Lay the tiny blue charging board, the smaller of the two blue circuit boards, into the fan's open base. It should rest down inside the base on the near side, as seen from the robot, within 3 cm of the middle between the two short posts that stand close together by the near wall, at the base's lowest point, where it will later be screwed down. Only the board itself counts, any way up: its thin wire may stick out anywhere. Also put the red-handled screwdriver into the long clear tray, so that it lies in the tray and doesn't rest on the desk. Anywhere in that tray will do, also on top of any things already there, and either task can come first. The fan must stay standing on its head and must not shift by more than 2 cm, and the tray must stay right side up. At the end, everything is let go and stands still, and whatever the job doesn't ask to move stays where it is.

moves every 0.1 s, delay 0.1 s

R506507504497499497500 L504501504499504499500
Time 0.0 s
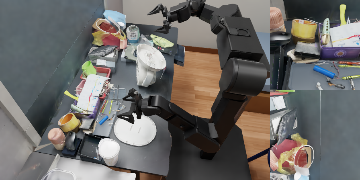C548 R525637501410540516461408510099e607633561 L485682390409536520521499598099e588709354

R512515508494498493500 L506502507498507498500
R519523518493500489500 L510503509497511497491
R521523520492500489500 L514503509495514497491
R522526520492499488500 L515503509494515497488
R522526521492500488500 L515503511495515497494
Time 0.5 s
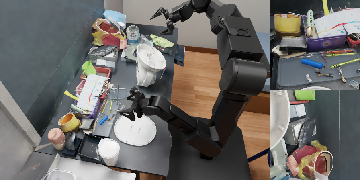C548 R533647503416555501447418520099e622623562 L490685396417543536540501592088e588707348

R521526523491501487500 L515503511495515497491
R520528522491500487500 L515503511495515497495
R519530523492500486500 L514503510494515497491
R520533521491500485500 L514503511495516497494
R518533520491500485490 L513502511495516497491
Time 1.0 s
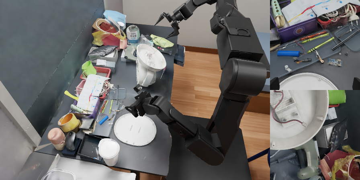C548 R542658509428568484431434531099e637605559 L499688403433552553564503577072e585703338

R518535520491500485490 L511502509494515497494
R514534517490500486486 L509500510495515498491
R515536517490500484492 L508502510495514497494
R512536514489499485484 L508505509495514496491
R509536512489499486489 L509504511495515496494
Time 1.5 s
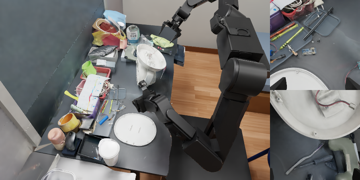C548 R550673513448578466416459536076e636601559 L507690409454560565583504556059e579698330

R507538507487499485480 L508505509494515496491
R505536505488499486487 L507504509495514497494
R501526507493501491493 L501503504497508498500e482485486
R502521506494501493488 L501503503498506498494e483484485
R505520503494499492488 L503504502496507498494
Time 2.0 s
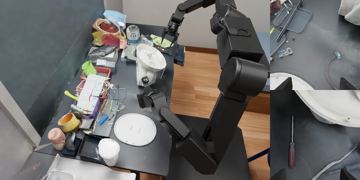C548 R553686515463579451409481537050e631610561 L513692414472567569593502537047e571694327

R504523502494499492492 L502502503497507499500
R502519501494500494500 L500500503498505499500
R503513504497501495500 L498501500498503499500e488487490
R503512504498501496492 L498500500499503499500e487486489
R503511501497500496492 L498501498498503499500
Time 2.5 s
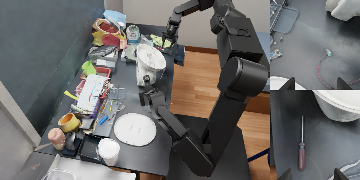C548 R554692515470578445408491537039e628616562 L515693416480569569596500528043e566690324

R504513500497499495495 L498501500499502499500
R503513501497500495500 L499500501499503499500
R502512502497500496500 L499500501499503499500e488488493
R502510501498500497500 L496499500499502500500e487487492
R501508501 L496501496
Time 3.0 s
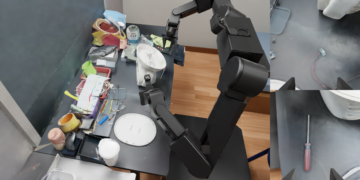C548 R554695515475576440407498536034e627619562 L517693417484571569597499523043e563687322

R502506501 L495499498
R502505501 L496499498
R502505501 L496499498
R502504501 L495499498
R502505501 L496499498
R502503500 L497500498
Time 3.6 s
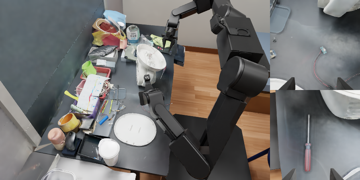C548 R554696515476576440407499536034e626620563 L516693417484571569597499523043e562685321

R501502500 L499500499
hold
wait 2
R502508499 L501507506498495500494
R502516499 L502516512497491499494
R504522498 L510522521497488497493
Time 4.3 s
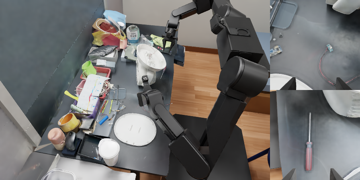C548 R556699515477577440406499535034e626622563 L512696416477574563595502532037e563687323

R502521498499501499500 L517527530498487496500
R503521499 L520527533499487496495e515528533
R502521500 L517524531499487496500e513523532
R501514500 L515514522500494498500
R500511500 L514512521501495497500
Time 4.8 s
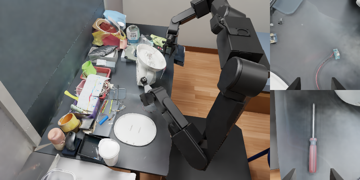C548 R557709514478576439407501536034e624627563 L516708426467579552585500553031e567697335

R500510500 L508515515499492498500
R501512500 L511515519500493497500
R501510499 L511516517500494496500e507510518
R499505500 L508510510500496497500e502504508
R500504500 L507508508499498499494
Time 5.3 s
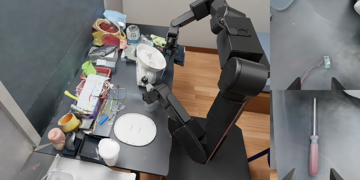C548 R557713514477576439407501536034e623629562 L518714431463581546578500563031e570701342

R500505501 L504506508500497500494
R501507500 L505507511500496498500
R500507500 L507508511500496498500
R500506500 L508509511500497498500e504505511
R500506500 L508510509500497497500e503504509
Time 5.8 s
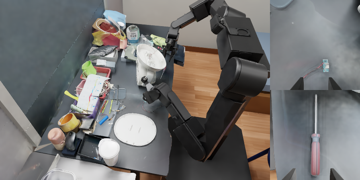C548 R557716514477576439407501536034e622631562 L517716432460582542573501568025e570702345

R500504500 L506507508
R500502500 L503502507
L504500506
L504500505
L504499506
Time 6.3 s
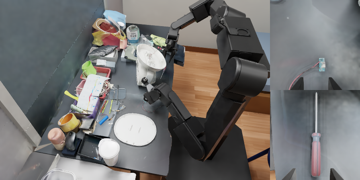C548 R558717513477576439407501536034e622632562 L518718433461582541573501569025e570703346

L504500505
L503501502
L502501500
hold
hold
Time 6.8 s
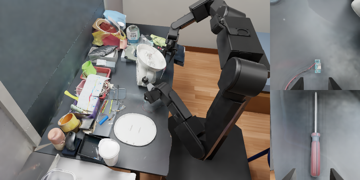C548 R558717514477576440407501536034e622633562 L519718434461582541573500569025e571703348

hold
R497508496500501500500 L498509504
R495515492 L496516507500499501500
R497515490 L497518505
R498513491 L499517505
R498511496 L497514504
R497511495 L497514504499499499500
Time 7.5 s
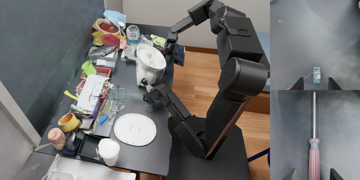C548 R556723510476576439407500537034e620637561 L517724437460582541572500570025e571704349

R499510495 L498511503
R498507497 L498509502
R499507498 L498508501
R499507498 L499509501
R499508497 L499510501
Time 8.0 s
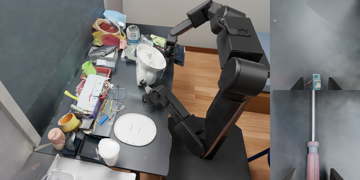C548 R555727509476576439407500537034e619641561 L516727438459582540571501570025e572704351

R500507497 L500508502
R500504498 L500506500
L501503501
L501502501
L501502500
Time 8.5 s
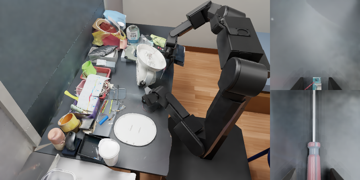C548 R555728508476576439407501537034e618642560 L516729438459582540571501570025e572705351

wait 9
L500501500
L500500500
R500500500500501501465 L500500500500500499474
R500500500500501501465 L500500500500500500474
R502500500500500500479 L498500498500499500487
R501499500500499500488 L497499497500499500493
R500499500501500500488 L498500497500499500493
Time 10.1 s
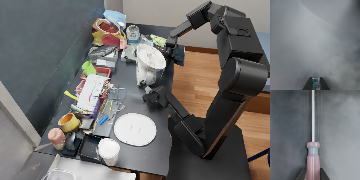C548 R555729508475576440407500538012e618642560 L516729439460582541572500569007e572705351

R500499501501500500488 L498499497500499500493
L498499498
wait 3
R501491502 L501486498
R501483504 L503472497
R502477506 L504458501502505502493
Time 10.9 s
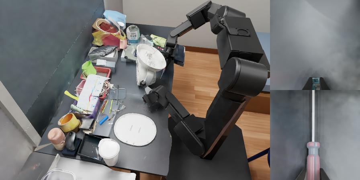C548 R556727508476576440407501538012e619641561 L518728437463585538571500570007e571704351

R501477506501499500490 L504448504504510505493
R500477505501499499490 L500445501503511507493
R496483503 L496461499502506506493
R498477506501499500490 L500453501502510506493
R502469507501498497490 L507442501501516504493e459477488
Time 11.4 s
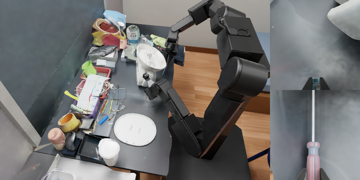C548 R559720510481578440407505537012e621633562 L523714438472586543581497559007e562700349

R503460511503497496490 L504424502503519508493e445467487
R504459512505497494490 L506423502502520510493
R504459510504497494490 L514433509502521509493
R503459509503496494490 L517440513500521509493e429434495
R502460511503497494490 L516450517498521511493e435435506
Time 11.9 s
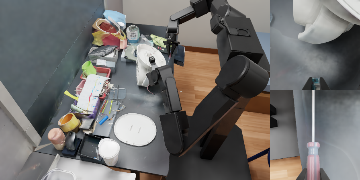C548 R563702515497583444407518532012e623624563 L528684441484584552595499531007e539684348

R499460511502498495490 L517457521498521512493
R494463512501500496490 L521470526499519508493
R486465512500502498490 L523477531499518508493e469466532
R487480510500503500490 L516484522500512506493e475467521
R485481508498503501490 L511488520499510507493
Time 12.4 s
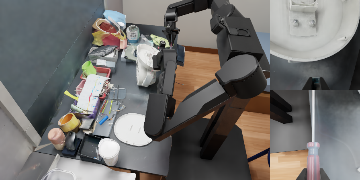C548 R561685517503583444408524530012e624620563 L535671451488584553599513503007e520663357

R483476507497504500490 L514492525498512506493
R472469508496505503490 L518494536498514506493e481470539
R470471505494505503490 L515492539499513506493e480462541
R479484503496503502490 L506496521498508506493
R478485503496504503490 L505502523499506504493
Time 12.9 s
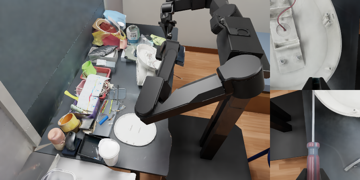C548 R553672519500579438409525532012e621620563 L540670464490585552597520487007e512651370

R474481504495505503490 L506507528499507504493e492477527
R477483503496504503490 L506505525500505503493e491471524
R481487503497504503490 L499504518499503504493
R483487502496504502490 L498508517
R481485502496503503490 L500512518
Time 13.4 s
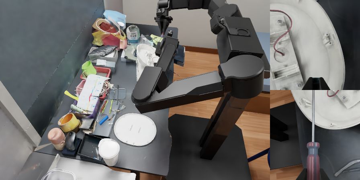C548 R546666520494575434410525536012e618622563 L540674473490585552596522483007e510644378

R485490501498502502490 L502506515e497483514
R488492501498502502490 L502505511e496481511
R490492501498502502490e494494500 L500504508499502503493
R490492501498502502490e494493500 L500500511
R491493503 L503502510
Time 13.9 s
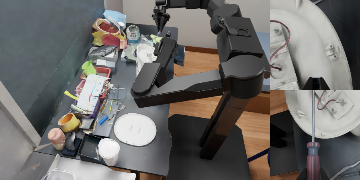C548 R541662520491573432410524537012e616621563 L539678478491585552596521482007e510641383

R492495504499502500490 L502502509e499490509
R492494502 L503502509e499489510
R491495501498502501490 L502502507499503502493
R492495500 L502499507
R494496501 L503498505
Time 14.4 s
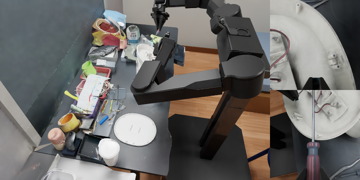C548 R540661521491573432411525538012e615621563 L539680481491585551596521482007e510640385

R495496500 L503496503
R495497500 L504496503
R495497500 L504496502
R495497500 L504496502
R496498500 L504497502
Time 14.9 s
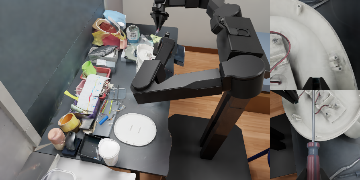C548 R539661521490572431411524539012e615621563 L539680482490585552596522482007e510640386

R498499501 L504498501
L503499500
hold
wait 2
L501508503
L502517506
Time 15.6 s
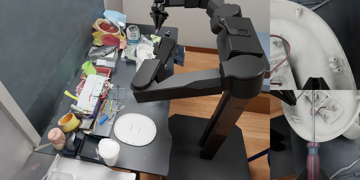C548 R538660521489572431411524539012e614621563 L539680482491585552595522480007e510639387

L502523507
L499526507
L498523504
L497518503
L498510502
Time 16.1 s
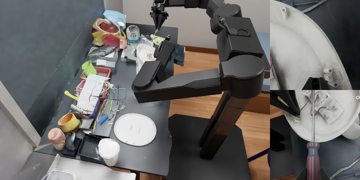C548 R538660521489572431411524539012e614621563 L540687485491585552595523479007e511642389

Re499495500 L499507501
Re499495500 L499505501500499499514
L499505501500499499507
R501501502 L499505500500499499505
R501501501 L499504500
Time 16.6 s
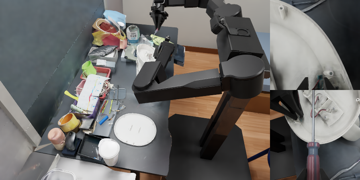C548 R538660521490571431411525539012e614620563 L540689485491585552595523480014e511643389

L499501500
L498501500
hold
L499487496
L500473493
R501500492 L497463486501503501500
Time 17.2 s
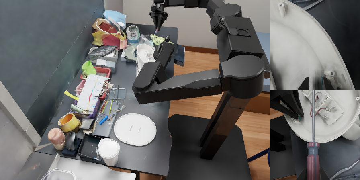C548 R538661521490572431411525539012e614620563 L540687484492586551596521480014e511642388

R502499483499500499490 L493459481502507504500
R504498478 L487467477501504504500
R505498470498497499490 L483473475501504504508
R505499465499498498490 L486474474501508504508
R506499459498497498490 L481473471501507505509
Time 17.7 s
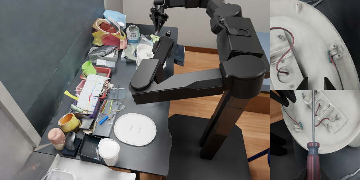C548 R538660513489571431413528542012e613620563 L537674476494585553592525469021e508633378

R507498457498496498490 L479472471501506505505
R506499456498496498490 L482473471501507504507
R506499455497496498490 L482473472501507504505e502481464
R505499456497496498490 L482473472501506505507e503483465
R503498456498495499490 L483474474501505504505
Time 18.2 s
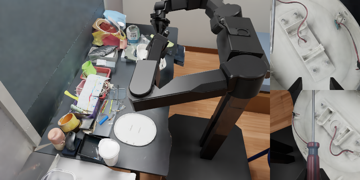C548 R538660497491570429416533542012e610622563 L529664464496584554585531457030e507624364

R500498456498495499490 L488482483501502503500
R498496457498495500490 L491489492
R500497471499496501490 L499495497
R499497475499496501490 L499496497
R496497477 L499496497
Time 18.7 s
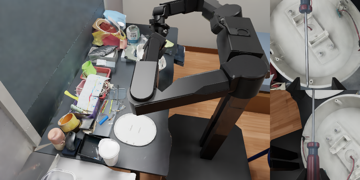C548 R536660483493569428416534541012e602625561 L526661460496584554583533455032e508621358

R495496474499497501490 L499496497
R499496479499496501490 L498496498
R500497483500497500490 L499496498
R499498484 L500497499
R501497483499496501490
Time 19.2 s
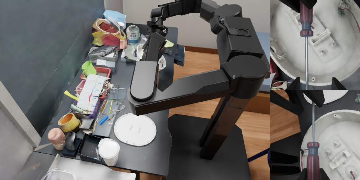C548 R532659477493568427416535541012e596626560 L525660459495584554583534456032e508621358

R501498485499497501490
R500498487
R500497486500497501490
R501497485500497501490
R502498487500497500490
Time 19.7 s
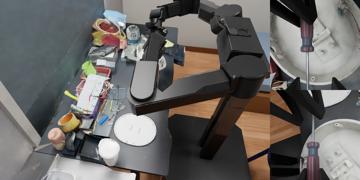C548 R531659473493569428415534541012e593627559 L525660459495584554583534456032e508621357

R504498491500497500490
R503498493499497500490
R504498493 L500500500500500500467
R503499494 L500500500500500500467
R503499494 L500500500500500500480
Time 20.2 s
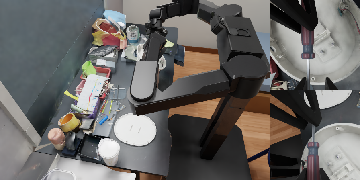C548 R532659472494569428415534539012e592627559 L525659459495584555583534456002e508621357

R501498496 L501502500
R500498497 L501502500
R500498497 L502502500
R500498498 L502501501
R500499498 L502501501
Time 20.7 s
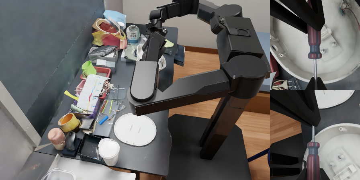C548 R531659472495569428415535539012e591628559 L525659459495584555583534456002e508620357

L502501501
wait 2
R500499499500500501524
R501499499500500501524
R501500500500500500521
R501502503
R500501503
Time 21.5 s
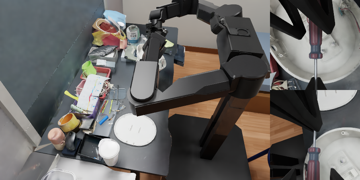C548 R531658470495568427414534538035e591627559 L525659459495584555583534456002e509620355

R500501503
R500501503
R502494511 L493499488
R502487520 L488498477
R503486530 L480498467
R502488534500503502500 L476497465501497502498
R504494537501503501500 L474499469503496504498
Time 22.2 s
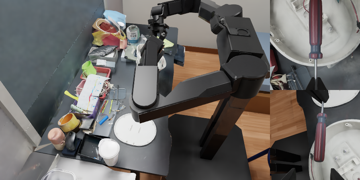C548 R535654478497568427413534536035e597625560 L521660449496584554583534455002e511620347

R505495537501503500500 L472502472504495506498
R505497535500503499500 L472507473504495506498
R505497534500504500500 L473512475503495507498
R501500523500504499500 L472515477503495505498e513519476
R498502512500503499500 L471515479503495504498e512519479
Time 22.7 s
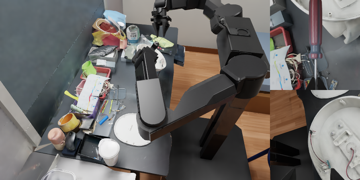C548 R539651491495568427414533538035e607621562 L508662438482578560579548461002e516623333

R497502504 L468518480502494502498
R497502503 L464520479500494501498
R497502503 L463521481500494501498
R497502503 L463523481500494500498
R498502502 L464524481499494499498
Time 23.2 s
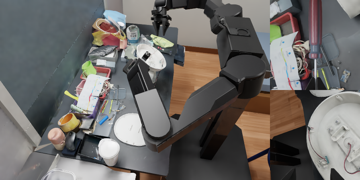C548 R539652492495568427414534538035e609620563 L495671432477576561578552465002e519628328

L463524480499494499498
L464525481498495498498
L464528480497495497498
L463528481498495498498e499511503
L466529483498495498498e498512506
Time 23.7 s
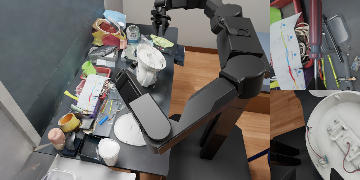C548 R539652492494568427414534538035e609620563 L480681425475577559580551467002e520631328

L468529486498495497498
L468525490498497498498
Re499494500 L470527491498497498498
Re499494500 L471531488498497498498
L474534488498497498498
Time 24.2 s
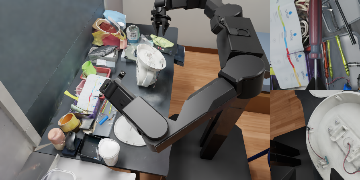C548 R539652492495568427414534538035e609620563 L466691420475578557581549469002e518634331

L477537488498497497498
L487527492498498498498
L490525493498498498498
L492524495
L492527495
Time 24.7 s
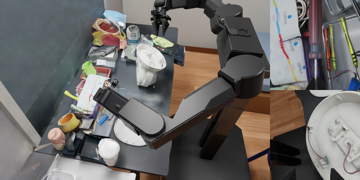C548 R539652492495568427414534538035e608619563 L459702416475579556582548469002e517636335

L496522496
L496518497
L495515498
L497516498
L498516498e500511505
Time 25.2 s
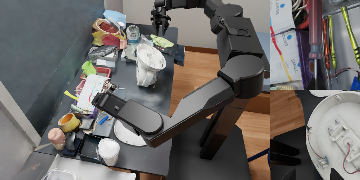C548 R539652492495568427414534538035e608619563 L457708415475579556583547469002e516639338

L498515498
L498513500
L497510500
L497509499
L499508500
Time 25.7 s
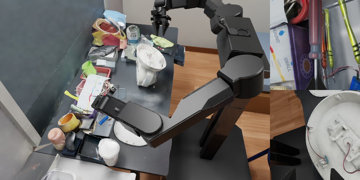C548 R539652492495568427414534538035e608619563 L456712414476580555583547469002e516641339

L500507501
L500506501
L499506501
L499506500
L500504501
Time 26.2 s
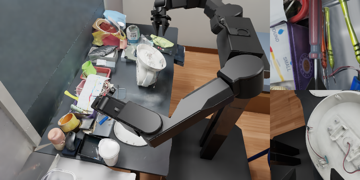C548 R539652492495568427414534538035e608619563 L456713414476580555583546470002e516641340

L500502500
hold
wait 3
L501511499498500500498
L502522498497500501498
L504529498497500500498
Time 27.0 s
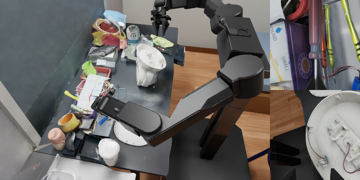C548 R539652492495568427414534538035e608619563 L455716414474580554582547469002e516643341

L506530498497500499498
L502521498
L500514499
L499506499
L499502499
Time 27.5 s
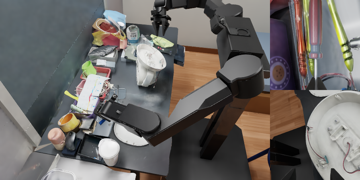C548 R539652492495568427414534538035e608619563 L457726413475582551583546468002e516647344

L500500499499500500516
L500499500499500500516
L500499500500500500514
L500498501
hold
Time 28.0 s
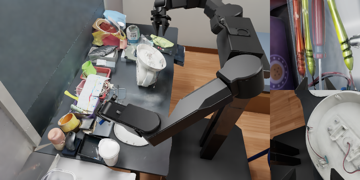C548 R539652492495568427414534538035e608619563 L457726413474582551583546468017e516647344

hold
hold
L501485498
L503471496
L505452492
L500439480502500503500
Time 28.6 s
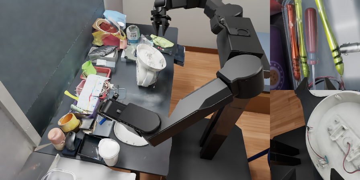C548 R539652492495568427414534538035e608619563 L461721414478584550584543466017e517645341

L499442478502499504500
L502452483502500503500
L504472494
L500484497e504499492
L498492497e503502496
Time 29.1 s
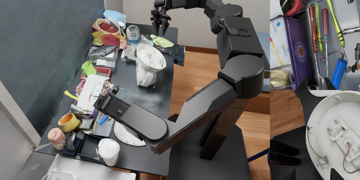C548 R539652492495568427414534538035e608619563 L461704408476583551583545466017e519637331

L497494497
L501500496
L501501495
L501501496
L500501495
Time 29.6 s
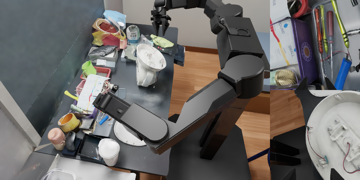C548 R539652492495568427414534538035e608619563 L460703408475582552582546467017e519637330

L500500497
hold
hold
hold
hold
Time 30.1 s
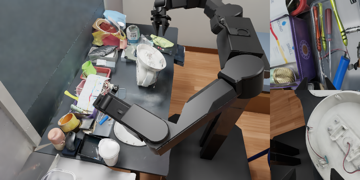C548 R539652492495568427414534538035e608619563 L461703407475582552582546467017e520637330

hold
hold
hold
hold
hold
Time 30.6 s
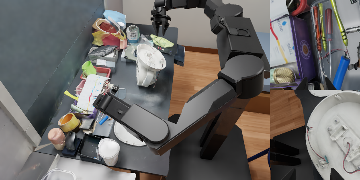C548 R539652492495568427414534538035e608619563 L461703407475582552582546467017e520637330

hold
hold
hold
hold
hold
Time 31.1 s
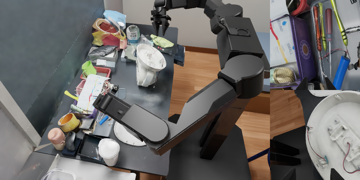C548 R539652492495568427414534538035e608619563 L460703407475582552582546467017e520637330

done
